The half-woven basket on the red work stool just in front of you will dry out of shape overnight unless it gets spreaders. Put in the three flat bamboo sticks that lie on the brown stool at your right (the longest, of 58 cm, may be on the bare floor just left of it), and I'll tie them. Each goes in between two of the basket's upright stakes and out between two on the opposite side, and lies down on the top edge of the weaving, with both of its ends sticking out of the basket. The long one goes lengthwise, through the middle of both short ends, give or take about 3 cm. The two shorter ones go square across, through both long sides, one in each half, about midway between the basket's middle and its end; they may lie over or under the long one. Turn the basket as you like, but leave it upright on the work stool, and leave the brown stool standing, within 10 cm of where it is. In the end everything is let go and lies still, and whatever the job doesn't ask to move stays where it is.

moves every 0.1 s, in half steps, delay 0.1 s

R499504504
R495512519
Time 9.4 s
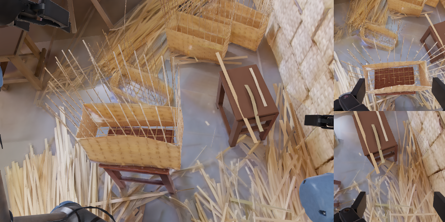C559 R596665332506588547599502483088 L433587356509587549599499483088

R490526542500496500500
R484542565500494500500
R479560582500492500500
R475576595500492500500
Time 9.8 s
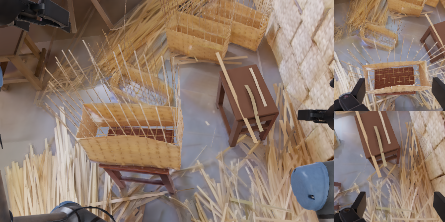C559 R593671342505588548599502486088 L433587356509587549599499483088

R472592602500490500500
R470606604500488498500
R468622604500486498500
R467634600500486498500
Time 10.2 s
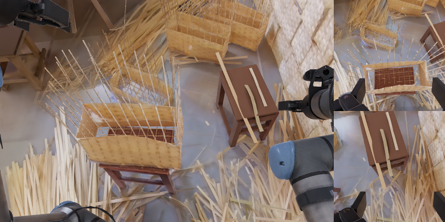C559 R589687359503587548600501492088 L433587356509587549599499483088

R468646590500486500500
R468652578500486500500
R470658564500486500500
R471658549500486500500
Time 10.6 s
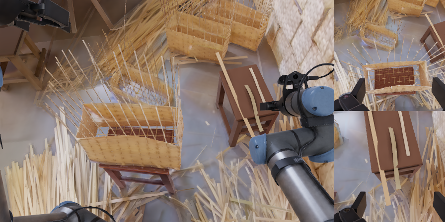C559 R582717377498587549600501502088 L433587356509587549599499483088

R475656534500486500500
R477650520500486500500
R479642507500486498500
R481630497502488498500
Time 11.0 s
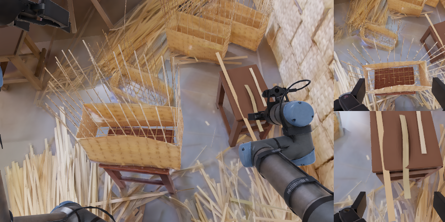C559 R578744382494587549599501511088 L433587356509587549599499483088

R484616490502488500500
R489600483500490500500
R491584481500492500500
R495566481500494500500
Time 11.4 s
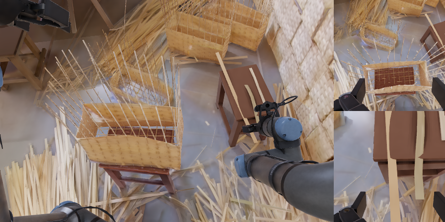C559 R576763379491587549599500517088 L433587356509587549599499483088

R494548485
R496528490500496500500
R499514496
R500504498
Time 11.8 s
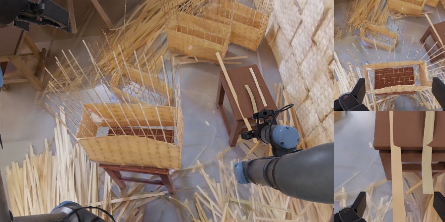C559 R575769377490587549598500519088 L433587356509587549599499483088

hold
hold
hold
R500502498500500500460
R500504498500500500460
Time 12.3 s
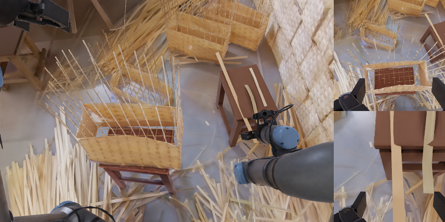C559 R575770377490587549598500520087 L433587356509587549599499483088

R500506500500500500460
R500508500500500500469
R498508500500500500485
R498506500500500500492
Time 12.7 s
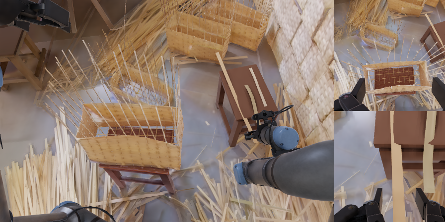C559 R575770377490587549598500520043 L433587356509587549599499483088

R500506498
R500506498
R500506498
R500506498
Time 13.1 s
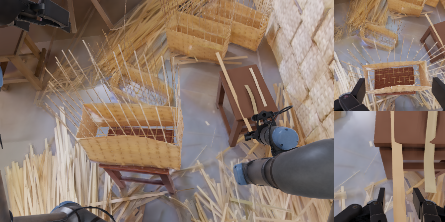C559 R575771377490587549598500520040 L433587356509587549599499483088

R500506498
R500508500
R500508500
R500508500
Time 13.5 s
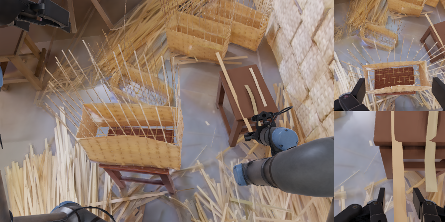C559 R575773377490587549598500520040 L433587356509587549599499483088

R500506500
R500506500
R500506500
R500506500
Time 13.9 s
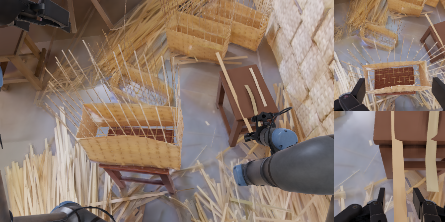C559 R575773377490587549598500520040 L433587356509587549599499483088

R500506500
R500506500
R500506500
R500508500
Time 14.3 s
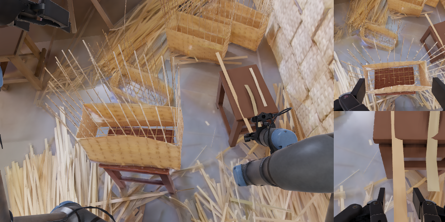C559 R575774377490587549598500520040 L433587356509587549599499483088

R500508500
R500506500
hold
hold
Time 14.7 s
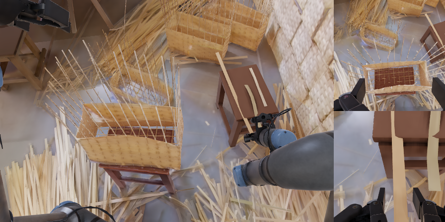C559 R575775377490587549598500520040 L433587356509587549599499483088

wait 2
R500500500500500500461
R500500500500500500461
R500500500500500500461
R500500500500500500478
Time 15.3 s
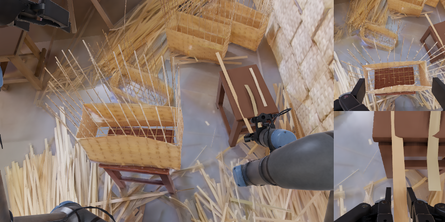C559 R575775377490587549598500520018 L433587356509587549599499483088

R500500500500500500482
R500500500500500500482
R500500500500500500482
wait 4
R500482500
R500464500
R520438497503492493490
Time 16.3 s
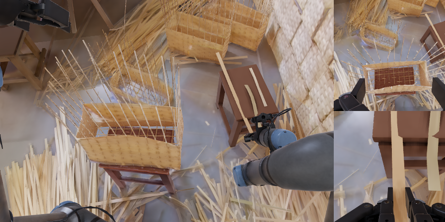C559 R575773377490587549598500520018 L433587356509587549599499483088

R539424492506484487490
R562410484509474480490
R570406481509470480490
R579406477511468478490
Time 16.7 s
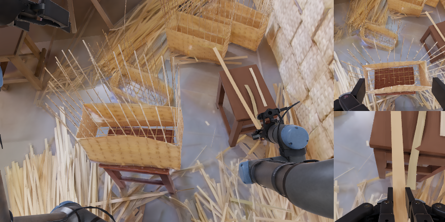C559 R582760375492586551595491530018 L433587356509587549599499483088

R581408475510468476490
R583410473510468476490
R584412470508468474490
R586412470508468476490
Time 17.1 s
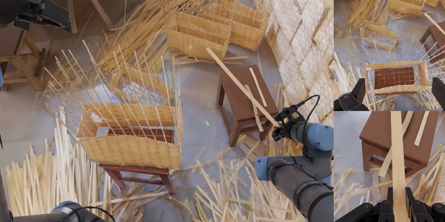C559 R599742369494583555582473550018 L433587356509587549599499483088

R586414468510466474490
R586414466510466476490
R582414467510468474490
R579414465508468474490
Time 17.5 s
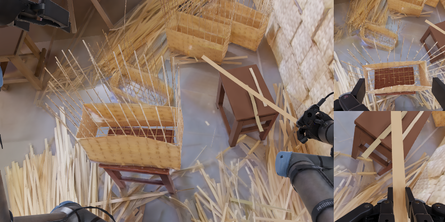C559 R615727363495581558565458564018 L433587356509587549599499483088

R578414465510468474490
R575412464510466476490
R571410464510466476490
R563410464510466476490
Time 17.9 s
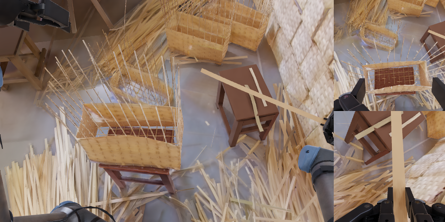C559 R627714358495579561545447572018 L433587356509587549599499483088

R555410465510468476490
R543408465510466476490
R535404468511466478490
R514404471513464482490
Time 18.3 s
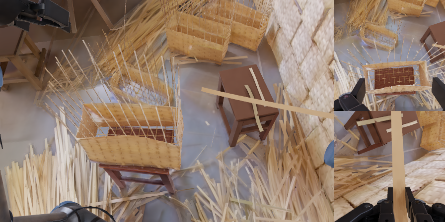C559 R636698351493576565521438575018 L433587356509587549599499483088

R500404476514464486490
R475408482515462490490
R462408488515460492490
R456428493514468496490
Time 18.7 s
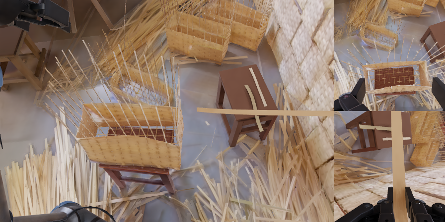C559 R635681347483571568497430572018 L433587356509587549599499483088

R463444494510476498490
R481472497504488499490
R491484497502494500490
R502496500
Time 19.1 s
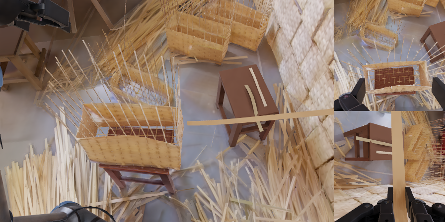C559 R629672347474568569486427567018 L433587356509587549599499483088

hold
hold
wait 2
R488502504
R477506508
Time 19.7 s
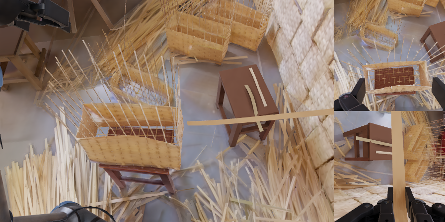C559 R629672347474568569487427567018 L433587356509587549599499483088

R477508508500500502490
R476510504
R474510504501500504490
R466514503
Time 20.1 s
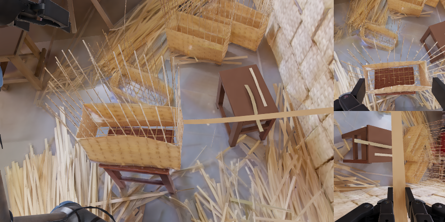C559 R625673348474567569487426566018 L433587356509587549599499483088

R470512505
R470512503500500502490
R470512503503500504490
R468514501
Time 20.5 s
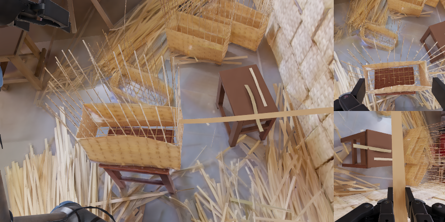C559 R619675349473566570489426566018 L433587356509587549599499483088

R470512503
R470512503500500502490
R470512503
R468514503501500504490
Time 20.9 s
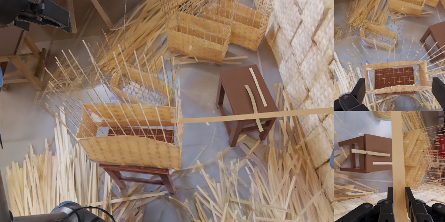C559 R614677350472565571490425565018 L433587356509587549599499483088

R470514503
R470514503503500504490
R470512503
R470512503
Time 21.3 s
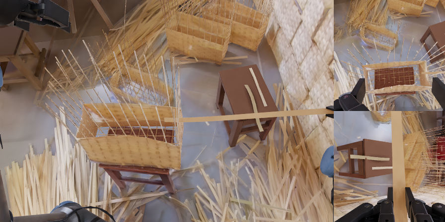C559 R609679350470564571491424564018 L433587356509587549599499483088

R470512503
R470514503500500502490
R470514503501500504490
R470514501
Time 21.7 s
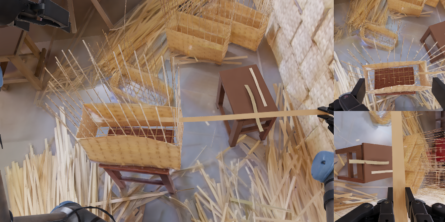C559 R604681351470563572492423564018 L433587356509587549599499483088

R470512501502500502490
R470512503502500502490
R470514503
R468514503501498504490
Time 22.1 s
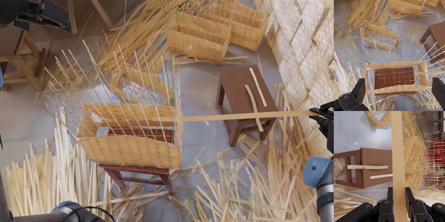C559 R599683351469562572493422563018 L433587356509587549599499483088

R470512501
R470512503
R470514503500500502490
R468514503
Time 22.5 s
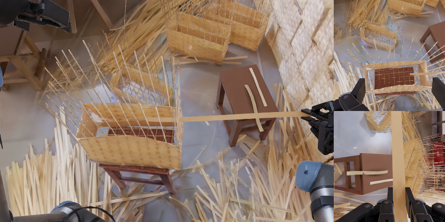C559 R592685352467561573494422562018 L433587356509587549599499483088

R472512502503500504490
R470512503
R472514500
R468516501500500502490
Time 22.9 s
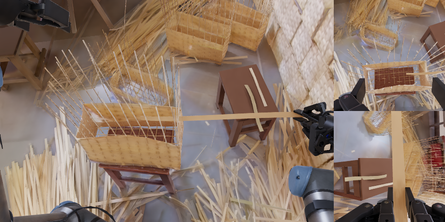C559 R587687353466559573495421561018 L433587356509587549599499483088

R472514500
R470512503
R470512503500500502490
R468514503
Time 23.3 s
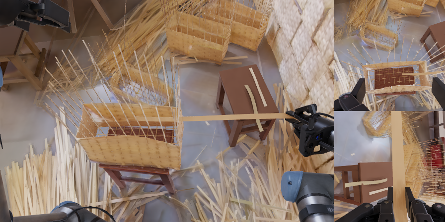C559 R583689353466558574496421561018 L433587356509587549599499483088

R472514500503500504490
R470514501
R470512501
R468514503500500502490
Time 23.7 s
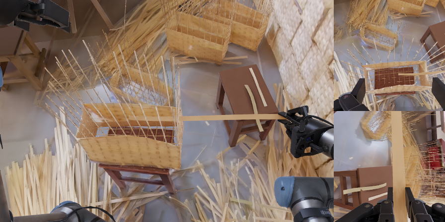C559 R576691354465557574497420560018 L433587356509587549599499483088

R472512502
R472514502501500504490
R470514501
R468514501
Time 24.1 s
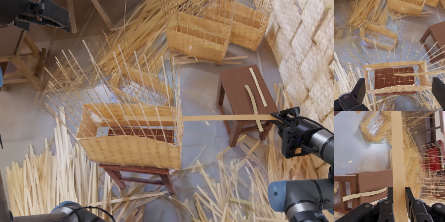C559 R571693354464555575498419559018 L433587356509587549599499483088

R470514501500500502490
R472514502
R472514502503500504490
R468514503
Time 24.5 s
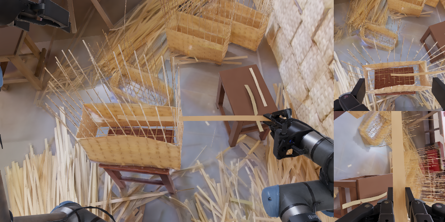C559 R566695355463555575499419558018 L433587356509587549599499483088

R470514501
R470514501
R472514500500500502490
R470514503
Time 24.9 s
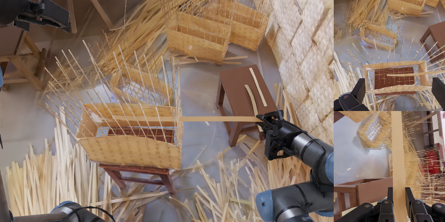C559 R560697355463553576500418558018 L433587356509587549599499483088

R472514502501500504490
R470514503
R470514501502500502490
R470516503
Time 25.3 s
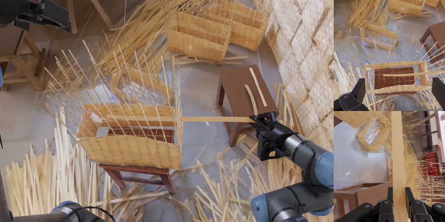C559 R555699356462552576502418557018 L433587356509587549599499483088

R472516502500500502490
R472514502
R470514501501500504490
R470514501
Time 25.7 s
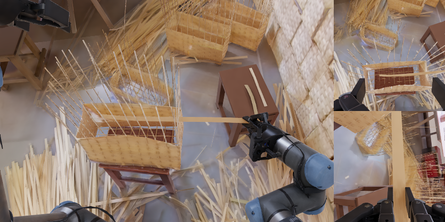C559 R550700356461551577503417556018 L433587356509587549599499483088

R472516502
R482510501
R484510501500500502490
R484508501
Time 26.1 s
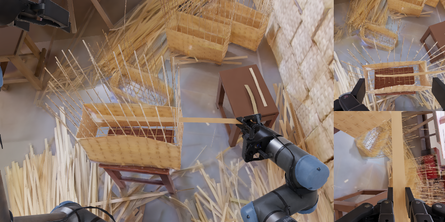C559 R546702357460550577504417556018 L433587356509587549599499483088

R480510501
R482510501
R482510501500500502490
R484510501
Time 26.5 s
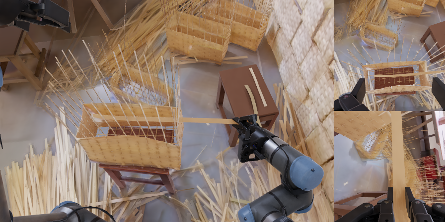C559 R542703357460549577504417555018 L433587356509587549599499483088

R488508500
R490508500
R490508500
R490508500
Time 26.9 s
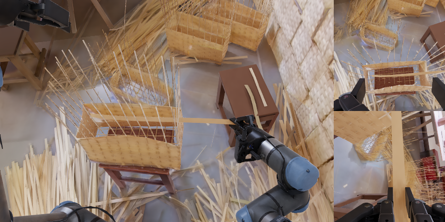C559 R540704357459549577505417555018 L433587356509587549599499483088

R492506499
R492506499502500500490
R492506499
R492506499
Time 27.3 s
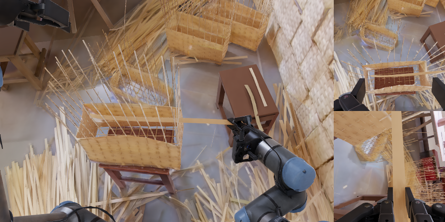C559 R538705358459548578505416554018 L433587356509587549599499483088

R494506499
R494506501
R496506501
R496504501
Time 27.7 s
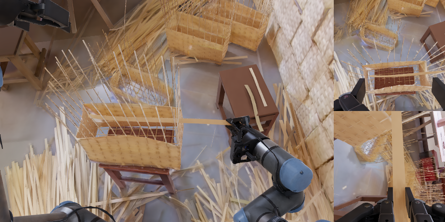C559 R537706358460548578505416554018 L433587356509587549599499483088

R494502499
R494504499500500502490
R494504499
R496506501
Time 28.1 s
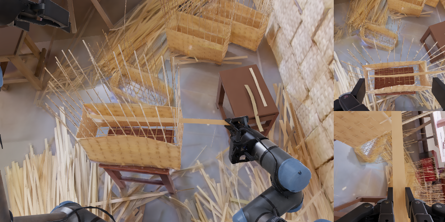C559 R536706358459547578506416554018 L433587356509587549599499483088

R496504499
R496506501
R494504499
R498504500
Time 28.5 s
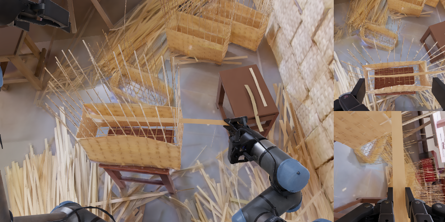C559 R535706358459547578506416554018 L433587356509587549599499483088

hold
hold
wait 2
R488504500
R476508502500498500490
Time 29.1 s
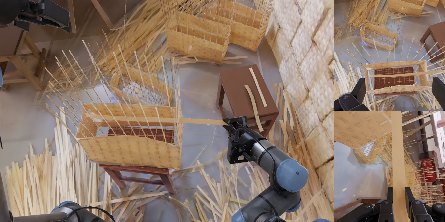C559 R535706358459547578506416554018 L433587356509587549599499483088

R478506501
R478506501498498502490
R476504502496500503490
R466506503494500503490
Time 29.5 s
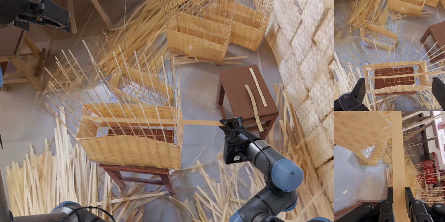C559 R530708358458548577506417555018 L433587356509587549599499483088

R474504504
R472506504488500502490
R472506504482500503490
R466506503476500504490
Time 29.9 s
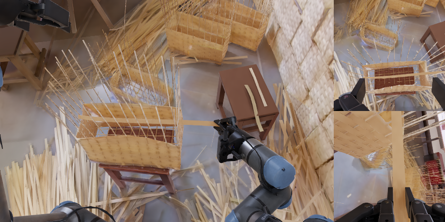C559 R525709359458553574507421561018 L433587356509587549599499483088

R478502501484500503490
R478502501480500503490
R476504502472500504490
R478502503476500504490
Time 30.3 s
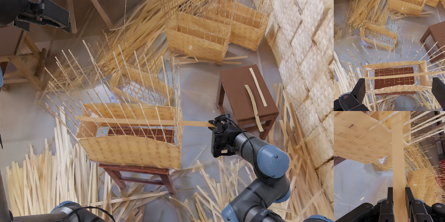C559 R522710359457560567508428569018 L433587356509587549599499483088

R480502503476500504490
R480504503476500504490
R478504503474500504490
R480506501476500502490
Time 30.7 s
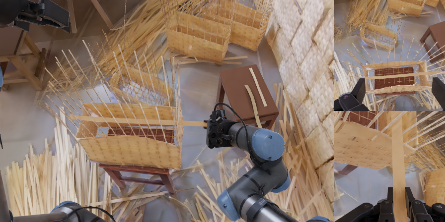C559 R518711360455569556509441580018 L433587356509587549599499483088

R480504503478500501490
R482502503478500503490
R484502503482500503490
R486504502484500503490
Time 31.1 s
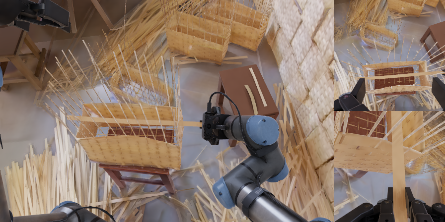C559 R514712360454576546510453588018 L433587356509587549599499483088

R486504502486500502490
R488504502486500502490
R490502502486500502490
R490502502488500502490
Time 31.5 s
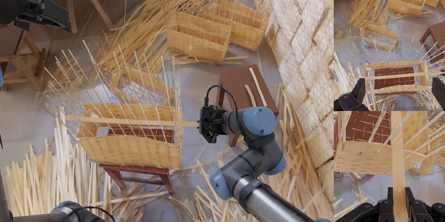C559 R511713360453580538510462592018 L433587356509587549599499483088

R492502501490500502490
R494502501492500501490
R494502501492500501490
R494502501492500501490
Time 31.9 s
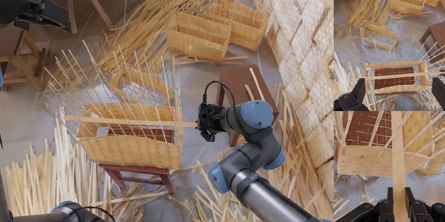C559 R510713360452581534510467594018 L433587356509587549599499483088

R494502501492502501490
R496502503494502501490
R494502503494500501490
R494502503494500501490
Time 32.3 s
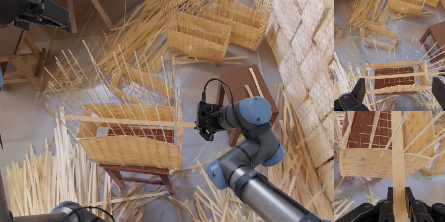C559 R509714360452582530511472595018 L433587356509587549599499483088

R494500501494500501490
R496502501494500501490
R496500501494500501490
R496502501494500501490
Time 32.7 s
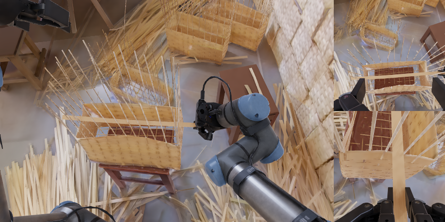C559 R509715360451583526511476596018 L433587356509587549599499483088

R494502501494500501490
R494502501494500501490
R496500503
hold
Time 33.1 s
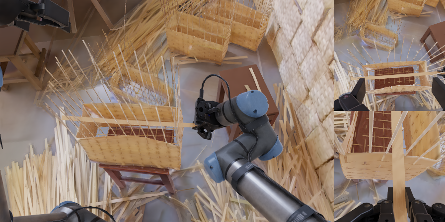C559 R508715360451584524511479597018 L433587356509587549599499483088

hold
hold
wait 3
R500502500498500500522
R500502500498500500522
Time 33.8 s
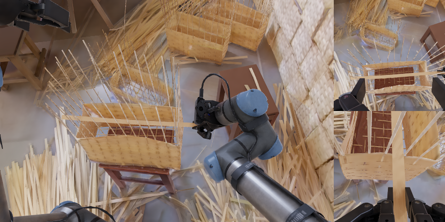C559 R508715360451584523511479597018 L433587356509587549599499483088

R500504500498500500522
R500502500500500500513
R511474502
R523446502
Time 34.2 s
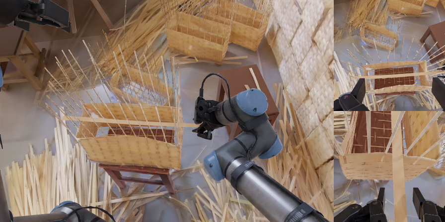C559 R508715361451584523511480597040 L433587356509587549599499483088

R552422522
R573422541
R556450536
R525478514
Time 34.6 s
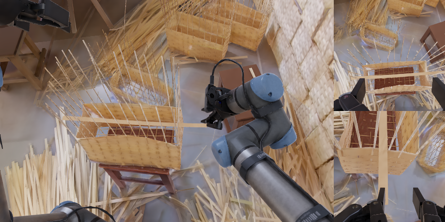C559 R519701366451584523511480597039 L433587356509587549599499483088

hold
hold
R503508508500504500500
R518522534498514500500
R540548573496530501500
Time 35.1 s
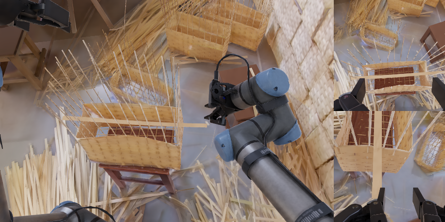C559 R519702367451584524513480597039 L433587356509587549599499483088

R566572609494546503500
R590594632495560505500
R618612643495570509500
R644630643494576511500
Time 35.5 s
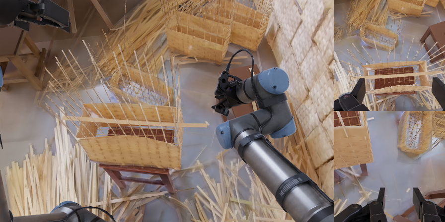C559 R532715387458584535542483589039 L433587356509587549599499483088

R665642632496580513500
R678650613496580513500
R684652590498580514500
R685648568501574516500
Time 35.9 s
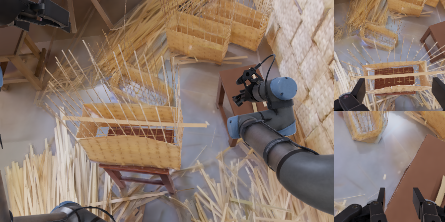C559 R562741410473582551581490558039 L433587356509587549599499483088

R671634542503568516500
R647614523502556514500
R611588509502542510500
R569556503503526506500
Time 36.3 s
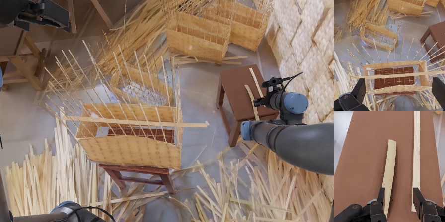C559 R594767418490579560598499518039 L433587356509587549599499483088

R530524499502512502500
R508506501
hold
hold
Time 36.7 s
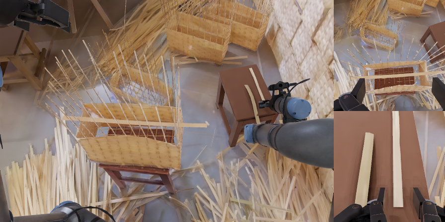C559 R597770418492579561599500513039 L433587356509587549599499483088

hold
R500504500
R500506500
R500506500
R500504500
R500504502
R500504502
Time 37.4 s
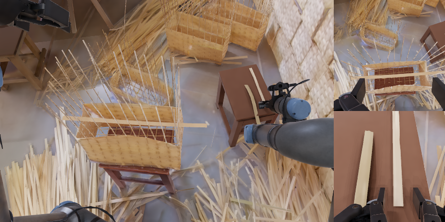C559 R597771418492579561599500513039 L433587356509587549599499483088

R500506502
R498504502
R498506502
R498504502
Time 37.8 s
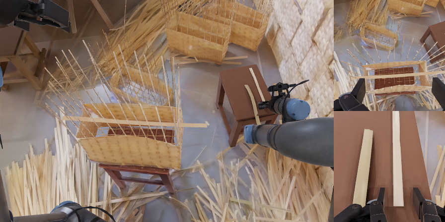C559 R597772418492579561599500513039 L433587356509587549599499483088

R498504500
R498504502
R498504502
R500506500
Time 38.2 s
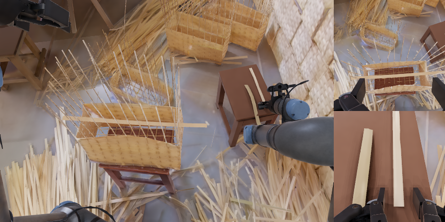C559 R597773418492579561599500513039 L433587356509587549599499483088

R500504500
R498504500
R498506500
R500506500
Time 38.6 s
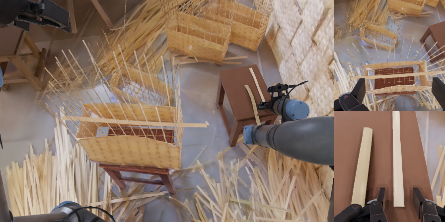C559 R597773418492579561599500513039 L433587356509587549599499483088

R500500500
hold
hold
R500498500
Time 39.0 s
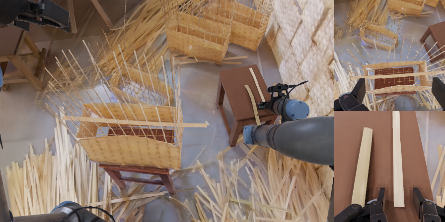C559 R597773418492579561599500513040 L433587356509587549599499483088

hold
R500498500500500500461
R500498500502500500461
R500498500502500500461
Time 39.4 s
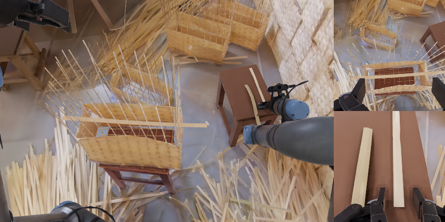C559 R597773418492579561599500513031 L433587356509587549599499483088

R500500498500500500478
R500502500500500500487
R500500500500500500487
R500500500500500500487
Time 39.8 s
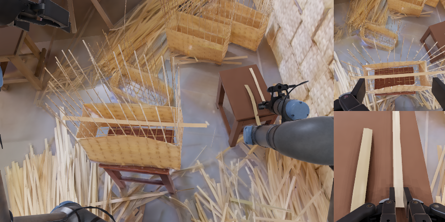C559 R597773418493578562599500513013 L433587356509587549599499483088

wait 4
R500486500
R500472500
R476454477497506507490
R454444453494514511490
R432434428490520516490
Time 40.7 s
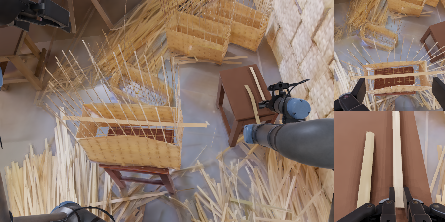C559 R594767414492580560600503509013 L433587356509587549599499483088

R427428423490522516490
R424426419491522518490
R424426419491522518490
R426426417491522518490
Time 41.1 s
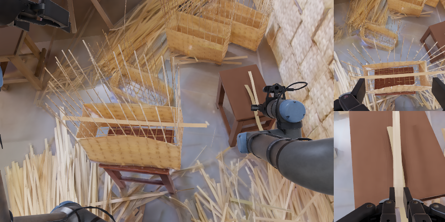C559 R582756401492583556599513496013 L433587356509587549599499483088

R424426417491522518490
R426426417491522518490
R426426417489522518490
R426426415489522518490
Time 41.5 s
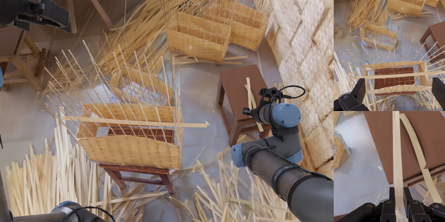C559 R567741384490586550595524479013 L433587356509587549599499483088

R426426415489522518490
R428426414491520520490
R428426414489520520490
R427428412489520520490
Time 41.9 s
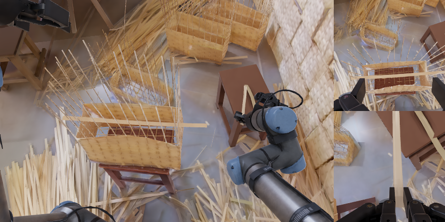C559 R554728368486588546588533465013 L433587356509587549599499483088

R425428413489522520490
R427428412489522520490
R428428414489520520490
R430426414487518520490
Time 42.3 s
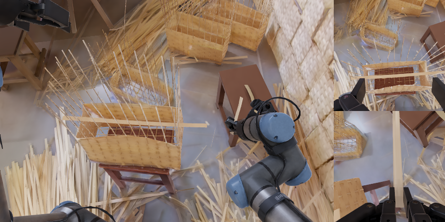C559 R542717353481589541579539452013 L433587356509587549599499483088

R428424414489518520490
R428424414487518520490
R426426415489518520490
R428426414487518520490
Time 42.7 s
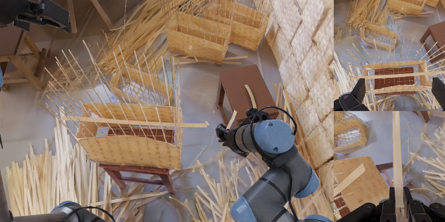C559 R527702335474590535566543438013 L433587356509587549599499483088

R425426413487516520490
R428424414485516521490
R426424415485514521490
R426426415487512520490
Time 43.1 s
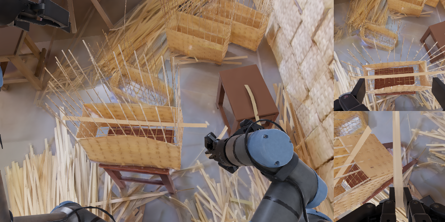C559 R515691321468589531555544429014 L433587356509587549599499483088

R425426413487510520490
R426426415489510520490
R426426415489508522490
R422426417495504521490
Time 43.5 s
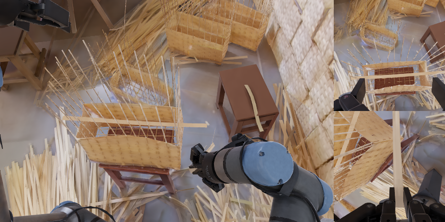C559 R500676303457587526543544421014 L433587356509587549599499483088

R420426418498500523490
R417424424510494523490
R416426428516490524490
R418432442527484520490
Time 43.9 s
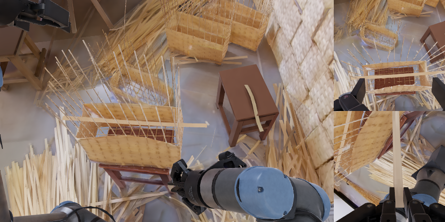C559 R487665291447581527539551423014 L433587356509587549599499483088

R424440453533482515490
R434450470540480508490
R442454477541482504490
R447462486542484495490
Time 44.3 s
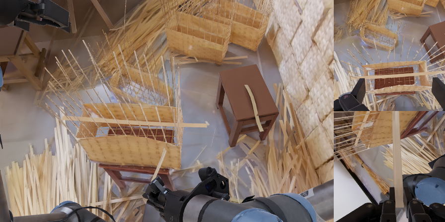C559 R474655283437569536542569441014 L433587356509587549599499483088

R449464488541484493490
R452468493541486489490
R455468495541488487490
R461474498535492488490
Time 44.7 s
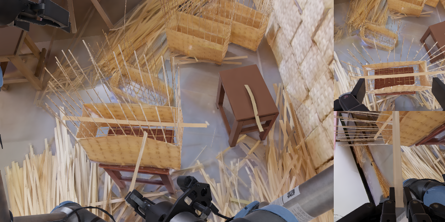C559 R464648281437560549552580468013 L433587356509587549599499483088

R469478499527494490490
R484488501513498494490
R492494499
hold
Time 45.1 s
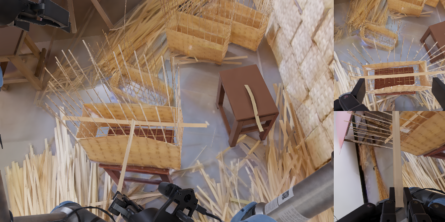C559 R460646281439557555556580479013 L433587356509587549599499483088

hold
hold
R499508508500498498490
R499516516501498494490
R499520518501498492490
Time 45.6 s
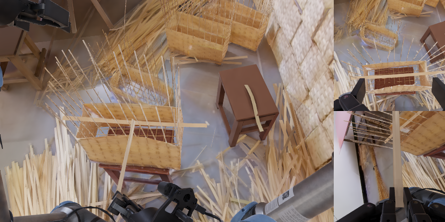C559 R460647282439558554558579479013 L433587356509587549599499483088

R499520516501500492490
R501522518501498492490
R501526522502498489490
R501526520502498489490
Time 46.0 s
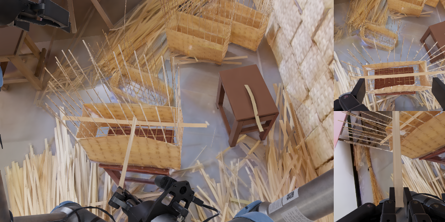C559 R460651286442561554562576481013 L433587356509587549599499483088

R501526520500498490490
R503526520500498490490
R503526522500498490490
R501524522502498489490
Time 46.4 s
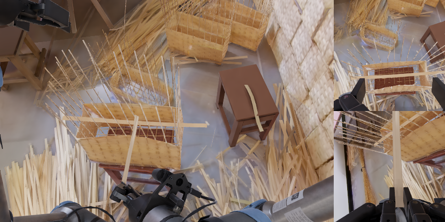C559 R461655290446565554567572482013 L433587356509587549599499483088

R501526522502498489490
R501526522502498489490
R503526520502498489490
R501524520500498490490
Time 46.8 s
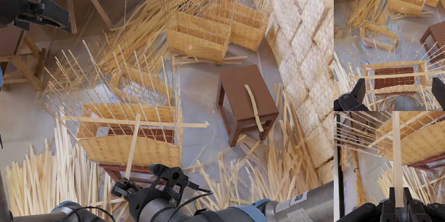C559 R461660294449567554572567484013 L433587356509587549599499483088

R501526520500498488490
R501526522500498488490
R501524522502498489490
R501522522503498491490
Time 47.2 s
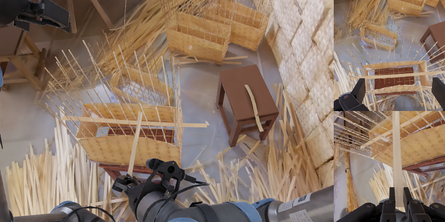C559 R461664297454570554577562485013 L433587356509587549599499483088

R501526520502500489490
R500526522500500490490
R500526522500500490490
R500522522500500490490
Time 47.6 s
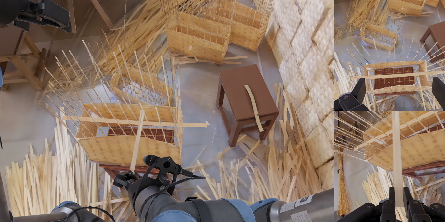C559 R461668301458573554580558485013 L433587356509587549599499483088

R499524520502500489490
R499524520502500489490
R499522520502498489490
R501524520500498490490
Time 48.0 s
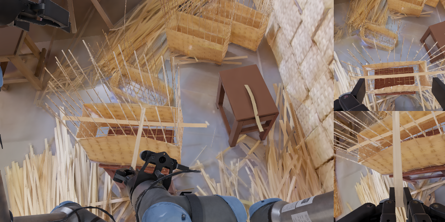C559 R461673305463575555585552486013 L433587356509587549599499483088

R501524522500498490490
R501524522500500490490
R501526522502500489490
R501522520500500490490
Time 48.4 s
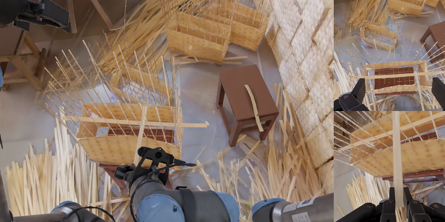C559 R462678309468577556588546487013 L433587356509587549599499483088

R501522520500498490490
R501524522500498490490
R501524522502498489490
R503524522502500489490
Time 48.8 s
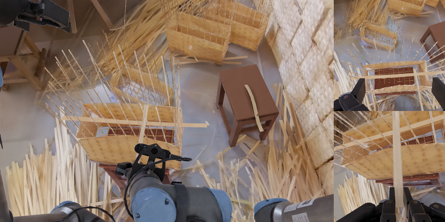C559 R462681312472578556591541488013 L433587356509587549599499483088

R503526520502498489490
R503524522500498490490
R503524522500498490490
R503524522500498490490
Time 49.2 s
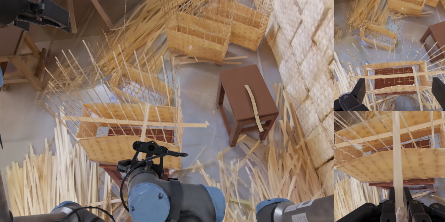C559 R463687317478580556594534489013 L433587356509587549599499483088

R503522520502498489490
R501524522502498489490
R503526522502498489490
R503524522500498490490
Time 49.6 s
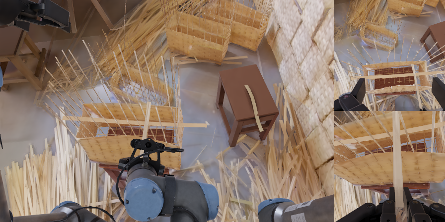C559 R463691320482580557596528491013 L433587356509587549599499483088

R503522522500498490490
R503524522500498490490
R501524522502498489490
R501522520502498489490
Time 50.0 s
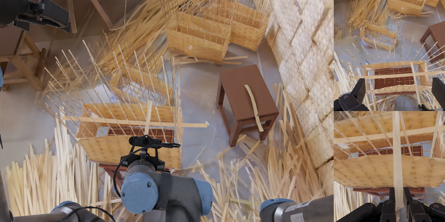C559 R464695324486581557597522492013 L433587356509587549599499483088

R501524522502500489490
R501522522500500490490
R501524522500500490490
R501522520502498489490
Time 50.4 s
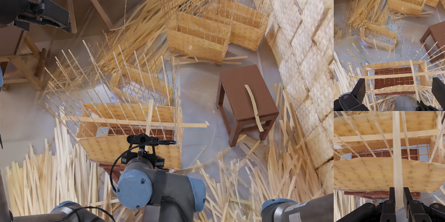C559 R464700328492581558599514493013 L433587356509587549599499483088

R502514514501498494490
R500510514501498496490
R502512514501500496490
R501516516501500494490
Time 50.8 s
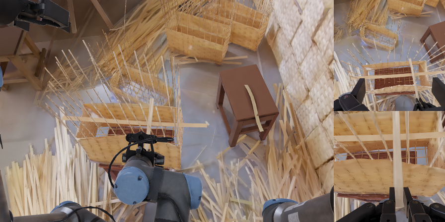C559 R465703331495581558599510494013 L433587356509587549599499483088

R500514514501500494490
R500512514501498494490
R500512512501498494490
R502508510
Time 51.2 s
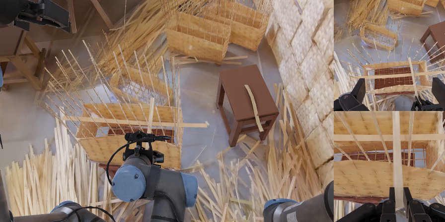C559 R465706333498581559600506495013 L433587356509587549599499483088

R499508508
R499506508500500498490
R500508510
R501506508499500496490
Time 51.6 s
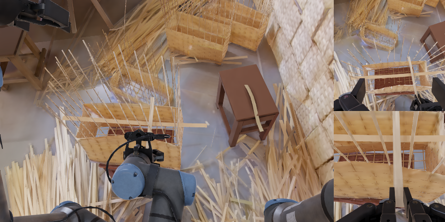C559 R465707335500581559600504495013 L433587356509587549599499483088

R501504508
R499504506
R499504508500500498490
R499504506
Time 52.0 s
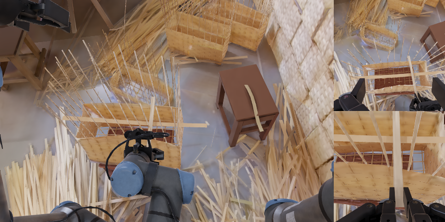C559 R465708336501581558600503495013 L433587356509587549599499483088

R501502506
R501502504500500498490
R499502504
R499504504
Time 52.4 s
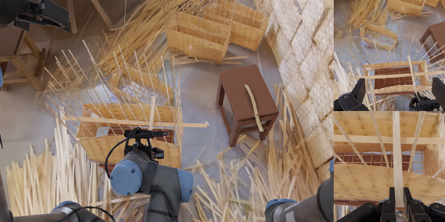C559 R465709337502581558600501495013 L433587356509587549599499483088

R499502504502500498490
R501502506
R501504506
R499502504
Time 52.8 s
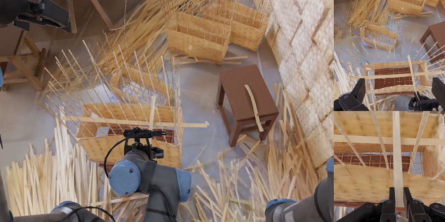C559 R465709338503581559600500495013 L433587356509587549599499483088

R501504504500500498490
R501504504
R501502504
hold
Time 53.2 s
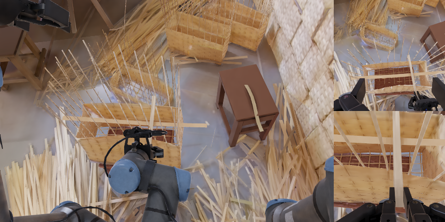C559 R465710338504581559600499495013 L433587356509587549599499483088

hold
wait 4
R500502500500500500526
R500502500500500500526
R500504500500500500526
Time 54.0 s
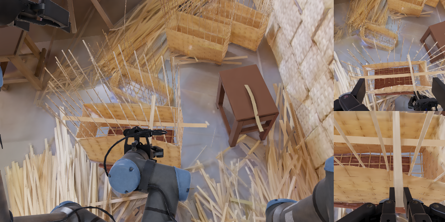C559 R465710339503581559600500495023 L433587356509587549599499483088

R500504500500500498516
R504476489500500500500
R507448481
R539426465500500510500
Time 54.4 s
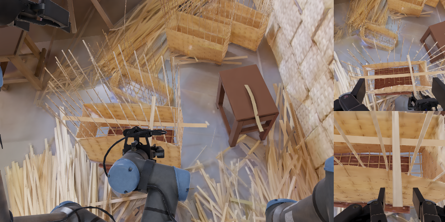C559 R466706337504581559600499495039 L433587356509587549599499483088

R568428459500500514500
R596430456501498518500
R598430464501498518500
R601430476501500518500
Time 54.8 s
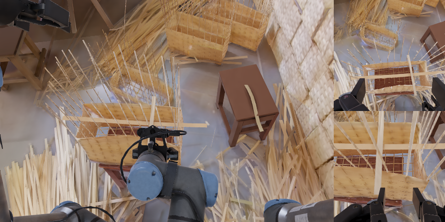C559 R480693330495581559599509495039 L433587356509587549599499483088

R602432482501500516500
R604434492500500514500
R605434495500500514500
R606434503500500514500
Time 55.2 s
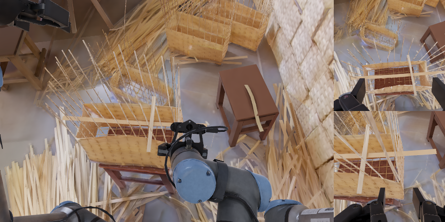C559 R499680328487580559598519495039 L433587356509587549599499483088

R606434507502500514500
R605436514502500512500
R605434514502500512500
R566456510499500508500
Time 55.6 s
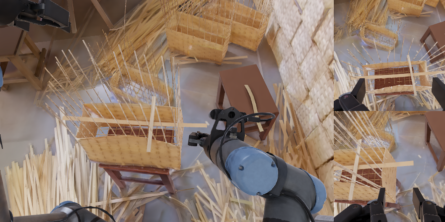C559 R518668330481578560596527495039 L433587356509587549599499483088

R527480504
hold
hold
hold
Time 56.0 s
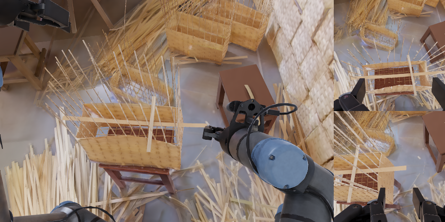C559 R522666330479578559596529495039 L433587356509587549599499483088

R499502504
R494510513500500498500
R488524526499500494500
R482540541499498492500
R481554558496498490500
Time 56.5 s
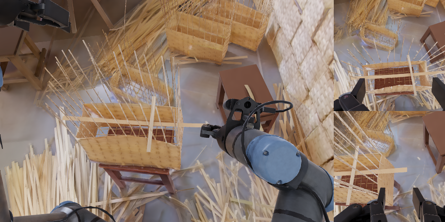C559 R520669335481578559596527496039 L433587356509587549599499483088

R483568574496498488500
R492584588496496486500
R504600599496496488500
R520616610496494488500
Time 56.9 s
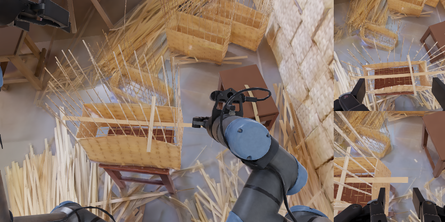C559 R517680348485580558598521497039 L433587356509587549599499483088

R537628616494496489500
R559640616496494486500
R580650611496494488500
R599656602496492488500
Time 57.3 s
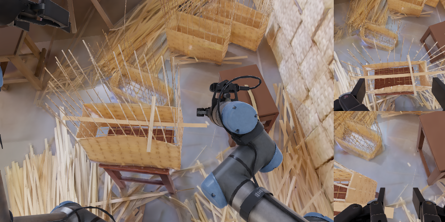C559 R527707371489583555599512500039 L433587356509587549599499483088

R618658591496494490500
R631658572496494490500
R640656553499494492500
R641648534499492492500
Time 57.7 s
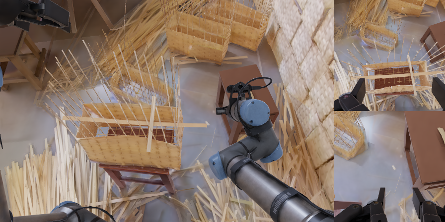C559 R550735386492584554600507504039 L433587356509587549599499483088

R639638518501494492500
R630626504501494492500
R618612489501494494500
R602594482499494496500
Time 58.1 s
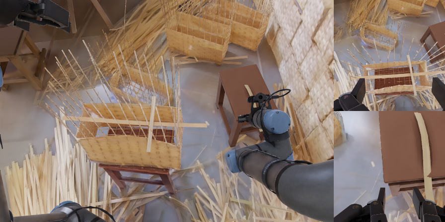C559 R574758388494584554600502509039 L433587356509587549599499483088

R584576479
R560554482500498498500
R536534486
R515516494
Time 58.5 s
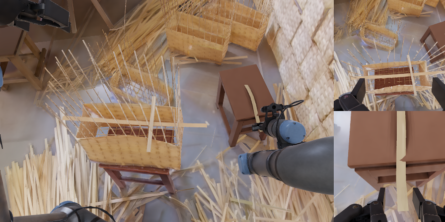C559 R586769385494584554599500510039 L433587356509587549599499483088

R503506495
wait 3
R500502498
R500504498
R500506500
R500508500
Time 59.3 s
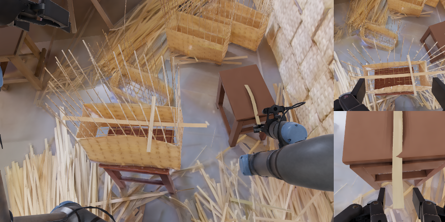C559 R586770385494584554599500510039 L433587356509587549599499483088

R498508500
R498506500
R498506500
R500506500
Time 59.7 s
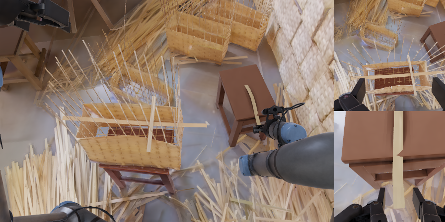C559 R586771385494584554599501510039 L433587356509587549599499483088

R500506500
R500506500
R500506500
R500506500
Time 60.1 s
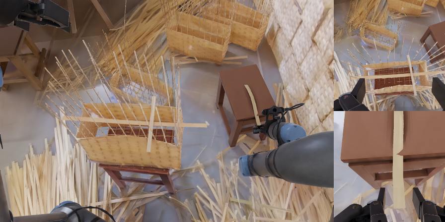C559 R586772385494584554599501510039 L433587356509587549599499483088

R500506500
R500506500
R500506500
R500506500
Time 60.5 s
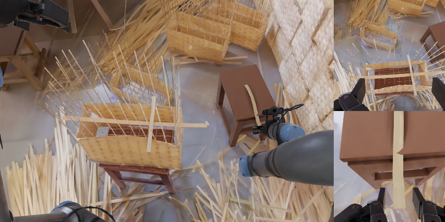C559 R586773385494584554599501510039 L433587356509587549599499483088

R498506500
R498506500
R500506500
R500506500
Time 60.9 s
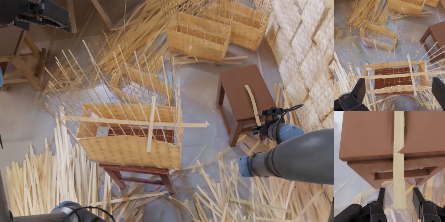C559 R586774385494584554599501510039 L433587356509587549599499483088

R500504500
hold
hold
hold
R500502500500500498461
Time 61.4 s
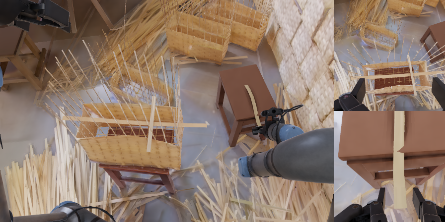C559 R586775385494584554599501510039 L433587356509587549599499483088

R500502500500500498461
R500500500500500500462
R500500500500500500478
R500500500500500500484
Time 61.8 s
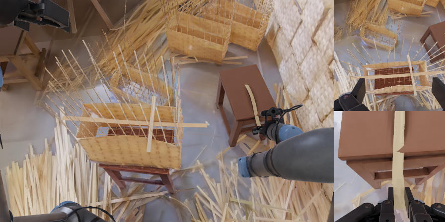C559 R586775385494584554599500510017 L433587356509587549599499483088

R500500500500500500484
R500500500500500500484
hold
hold
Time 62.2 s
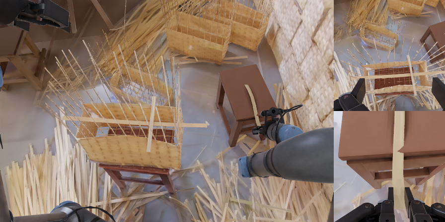C559 R586775385494584554599500510017 L433587356509587549599499483088

hold
hold
R500486500
R500472500
R473454482497506507490
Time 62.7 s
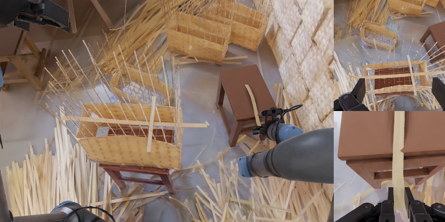C559 R586773385495584554599500510017 L433587356509587549599499483088

R445446462494512511490
R420436444491520518490
R415432439489520520490
R411428435489522520490
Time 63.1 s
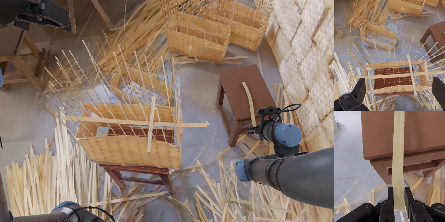C559 R574762376492586550600510500017 L433587356509587549599499483088

R411428435489520520490
R412428433489522520490
R414430433487522520490
R414430431485522521490
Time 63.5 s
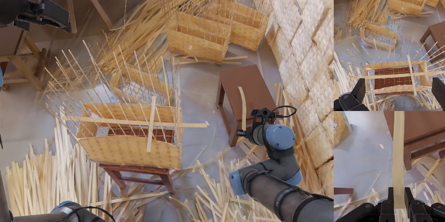C559 R558750364487589544596522485017 L433587356509587549599499483088

R414430431485520521490
R416428428483520521490
R415430426481522521490
R416428428481522521490
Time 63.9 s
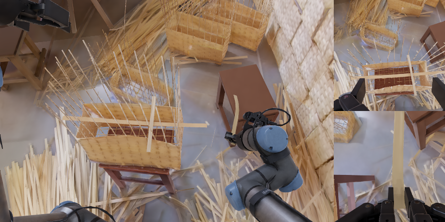C559 R543737351481591536590531470017 L433587356509587549599499483088

R415428426481522521490
R417426426479520520490
R417428426477522518490
R417428426477520518490
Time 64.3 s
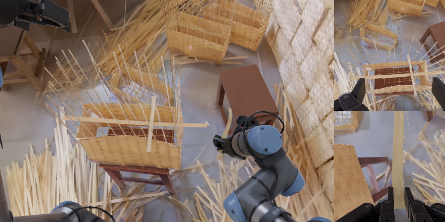C559 R527724337474593527580536453017 L433587356509587549599499483088

R417428424477520518490
R419426424476520516490
R419428424476520514490
R417428426476520514490
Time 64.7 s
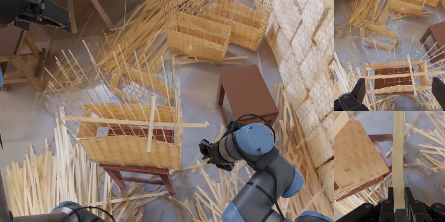C559 R512712323467593516570535438017 L433587356509587549599499483088

R417428426476520514490
R416428428474520512490
R414428429474518512490
R412428431476516512490
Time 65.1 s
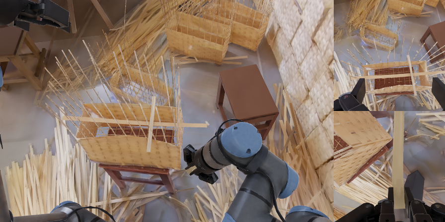C559 R497699310461592506558529424017 L433587356509587549599499483088

R410430433478514514490
R409430438482512513490
R406430442486510514490
R400428447492506515490
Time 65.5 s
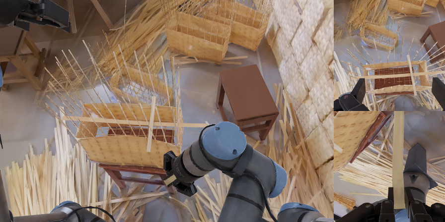C559 R482688300455589499550524417017 L433587356509587549599499483088

R399428453497504517490
R398428459505498517490
R397428464509496519490
R394428470515494520490
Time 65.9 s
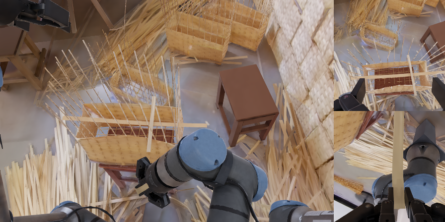C559 R464675291446584498547529416017 L433587356509587549599499483088

R391428475520494521490
R390428481526492520490
R390430483527492520490
R391428487533494519490
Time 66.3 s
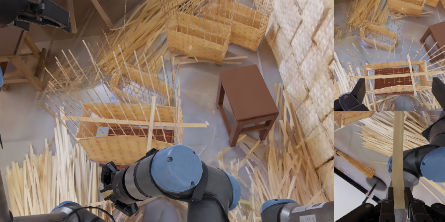C559 R441660287434575508545548425017 L433587356509587549599499483088

R391428491535494517490
R392428493541496516490
R394430497541498514490
R416444495534500511490
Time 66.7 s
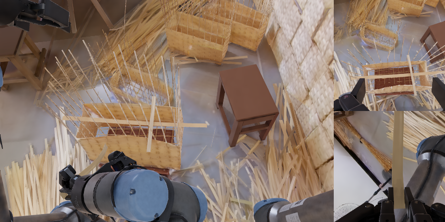C559 R421648285426564523541569440017 L433587356509587549599499483088

R435456498526502508490
R467478499515502504490
R486490500506500501490
hold
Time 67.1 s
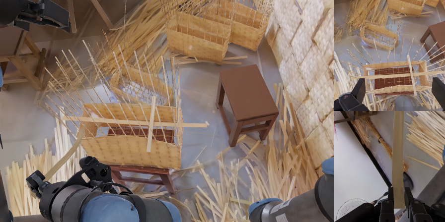C559 R413642285425558531538577449017 L433587356509587549599499483088

hold
hold
hold
R499508508504498497490
R496518515505496493490
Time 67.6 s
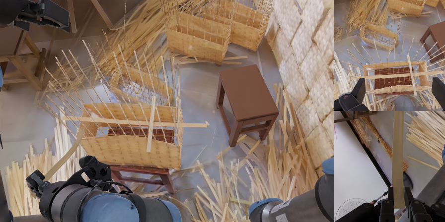C559 R413642285425558530539577449017 L433587356509587549599499483088

R496522515505496493490
R498524512505496491490
R500524514505494491490
R501532518506494489490
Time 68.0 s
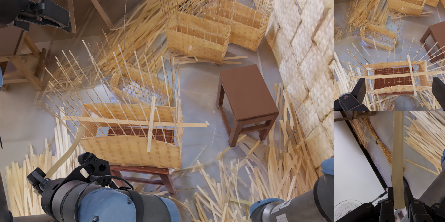C559 R413647288427561530545576453017 L433587356509587549599499483088

R501528518506494489490
R501528516506494489490
R501530518506494489490
R501528518506494489490
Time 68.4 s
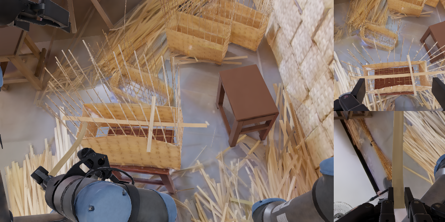C559 R413651291430565530551575457017 L433587356509587549599499483088

R501528518506494489490
R499528518506494489490
R499526518506496489490
R499528518506496489490
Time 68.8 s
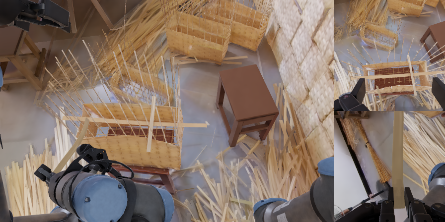C559 R413657295434569530558572463017 L433587356509587549599499483088

R501528518504496489490
R499528520505496491490
R499528518506496489490
R499528518506496489490
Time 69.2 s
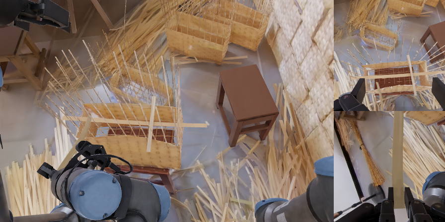C559 R413662298438572531564570467017 L433587356509587549599499483088

R499526518506496489490
R499526520506496489490
R497526519506496489490
R499528520506498489490
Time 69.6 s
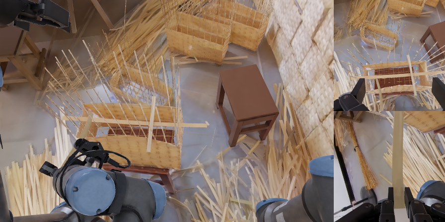C559 R413667301442575533570566472017 L433587356509587549599499483088

R499528518505498491490
R499528520504498489490
R499526520506498489490
R499526520506498489490
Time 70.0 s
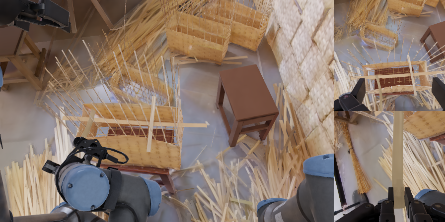C559 R412672305447577534574562475017 L433587356509587549599499483088

R499526520507498491490
R499528520504498489490
R499528520506498489490
R499526520506498489490
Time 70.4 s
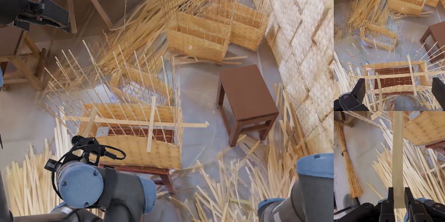C559 R412676308452579537578558478017 L433587356509587549599499483088

R501526520506496489490
R501526520504498489490
R501526520504498489490
R501526520504498489490
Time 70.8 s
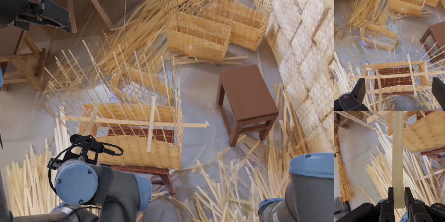C559 R412681312457581539583553481017 L433587356509587549599499483088

R501526520506496489490
R501528520506498489490
R503528520506498489490
R503526522504498489490
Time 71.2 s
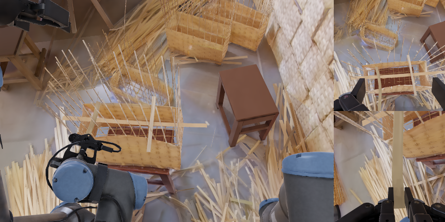C559 R413686316462583541586548484017 L433587356509587549599499483088

R503526520505496491490
R501526520505498491490
R503528520506498489490
R503528522506498489490
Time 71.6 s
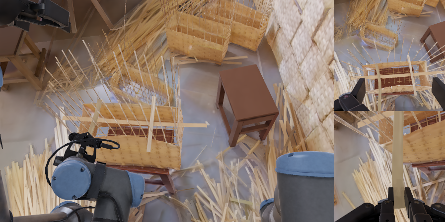C559 R413690319465583543589544487017 L433587356509587549599499483088

R503526522506498489490
R503526522505498491490
R503528522504498489490
R503526522504498489490
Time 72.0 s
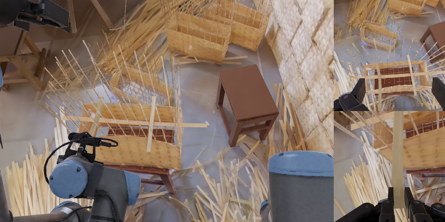C559 R414695323470584546592538490017 L433587356509587549599499483088

R503526520506498489490
R503524520506498489490
R503526522504498489490
R503528522504498489490
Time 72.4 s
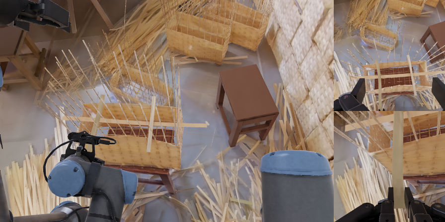C559 R414699326476584548594532492017 L433587356509587549599499483088

R503526522505498491490
R502516512503500493490
R502514514503500493490
R502514514503500493490
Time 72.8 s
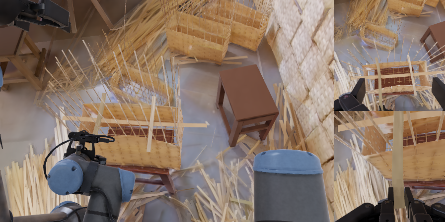C559 R415703330480584550596527493017 L433587356509587549599499483088

R501518516503498493490
R502516514503500493490
R502514514
R502514514501500496490
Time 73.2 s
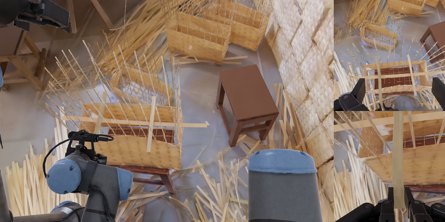C559 R415706332483584552597523494017 L433587356509587549599499483088

R500510510501498496490
R499510508
R501508508501500496490
R501508508
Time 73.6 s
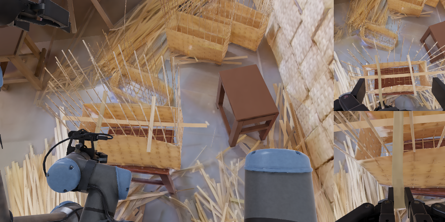C559 R415708334485584552598521495017 L433587356509587549599499483088

R501508508499500496490
R501506508
R501506508
R501506506500500498490
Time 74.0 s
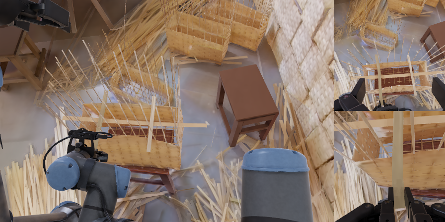C559 R415709335486584552598519495017 L433587356509587549599499483088

R499506506
R499506504
R501504506500500498490
R501504506
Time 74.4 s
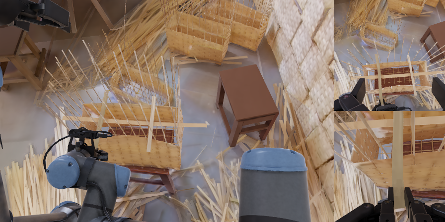C559 R415710336487584552598518495017 L433587356509587549599499483088

R501504506
R501504504500500498490
R501504504
R501504504
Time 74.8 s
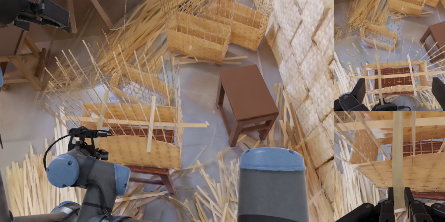C559 R416710337488584552598517495017 L433587356509587549599499483088

R501506506500500498490
R501506504
R501504504
R500502502500500498490
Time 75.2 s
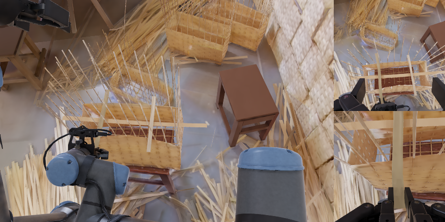C559 R416711338489585552599516495017 L433587356509587549599499483088

hold
hold
hold
hold
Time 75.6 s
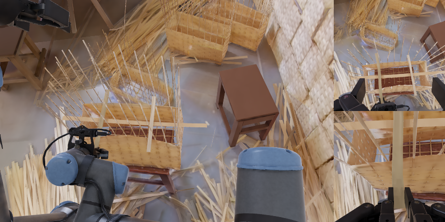C559 R416711338489585552599515495017 L433587356509587549599499483088

R500506502
R500512502
R500512500500500500523
R500508500500500500523
R500504500500500500523
R500504500500500500514
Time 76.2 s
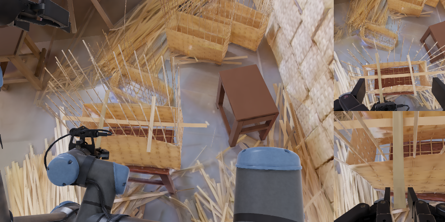C559 R416712338489585552599515495032 L433587356509587549599499483088

R505484479500500500520
R508466458500500500518
R513434427500500500540
R514420413500500500535
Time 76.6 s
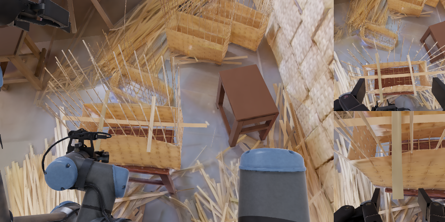C559 R417708332490585552599515495058 L433587356509587549599499483088

R510442438500500500530
R502472473500500500517
hold
hold
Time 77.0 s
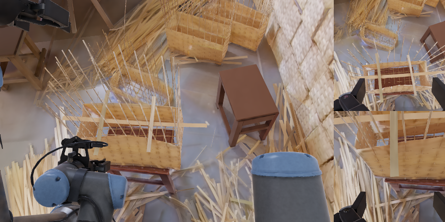C559 R418701324490585552599515495087 L433587356509587549599499483088

hold
hold
hold
hold
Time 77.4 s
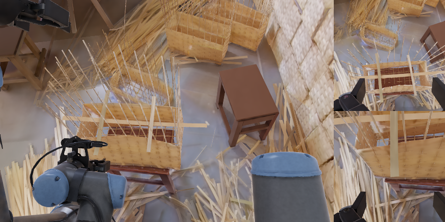C559 R418700324490585552599515495087 L433587356509587549599499483088

hold
hold
hold
hold
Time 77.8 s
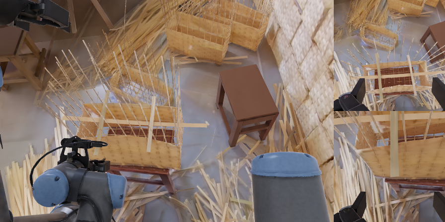C559 R418700324490585552599515495087 L433587356509587549599499483088

hold
hold
hold
hold
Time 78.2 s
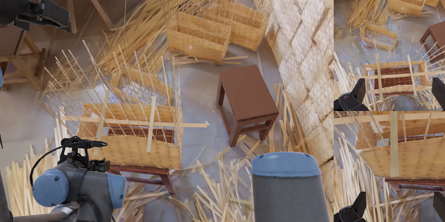C559 R418700324490585552599515495087 L433587356509587549599499483088

done
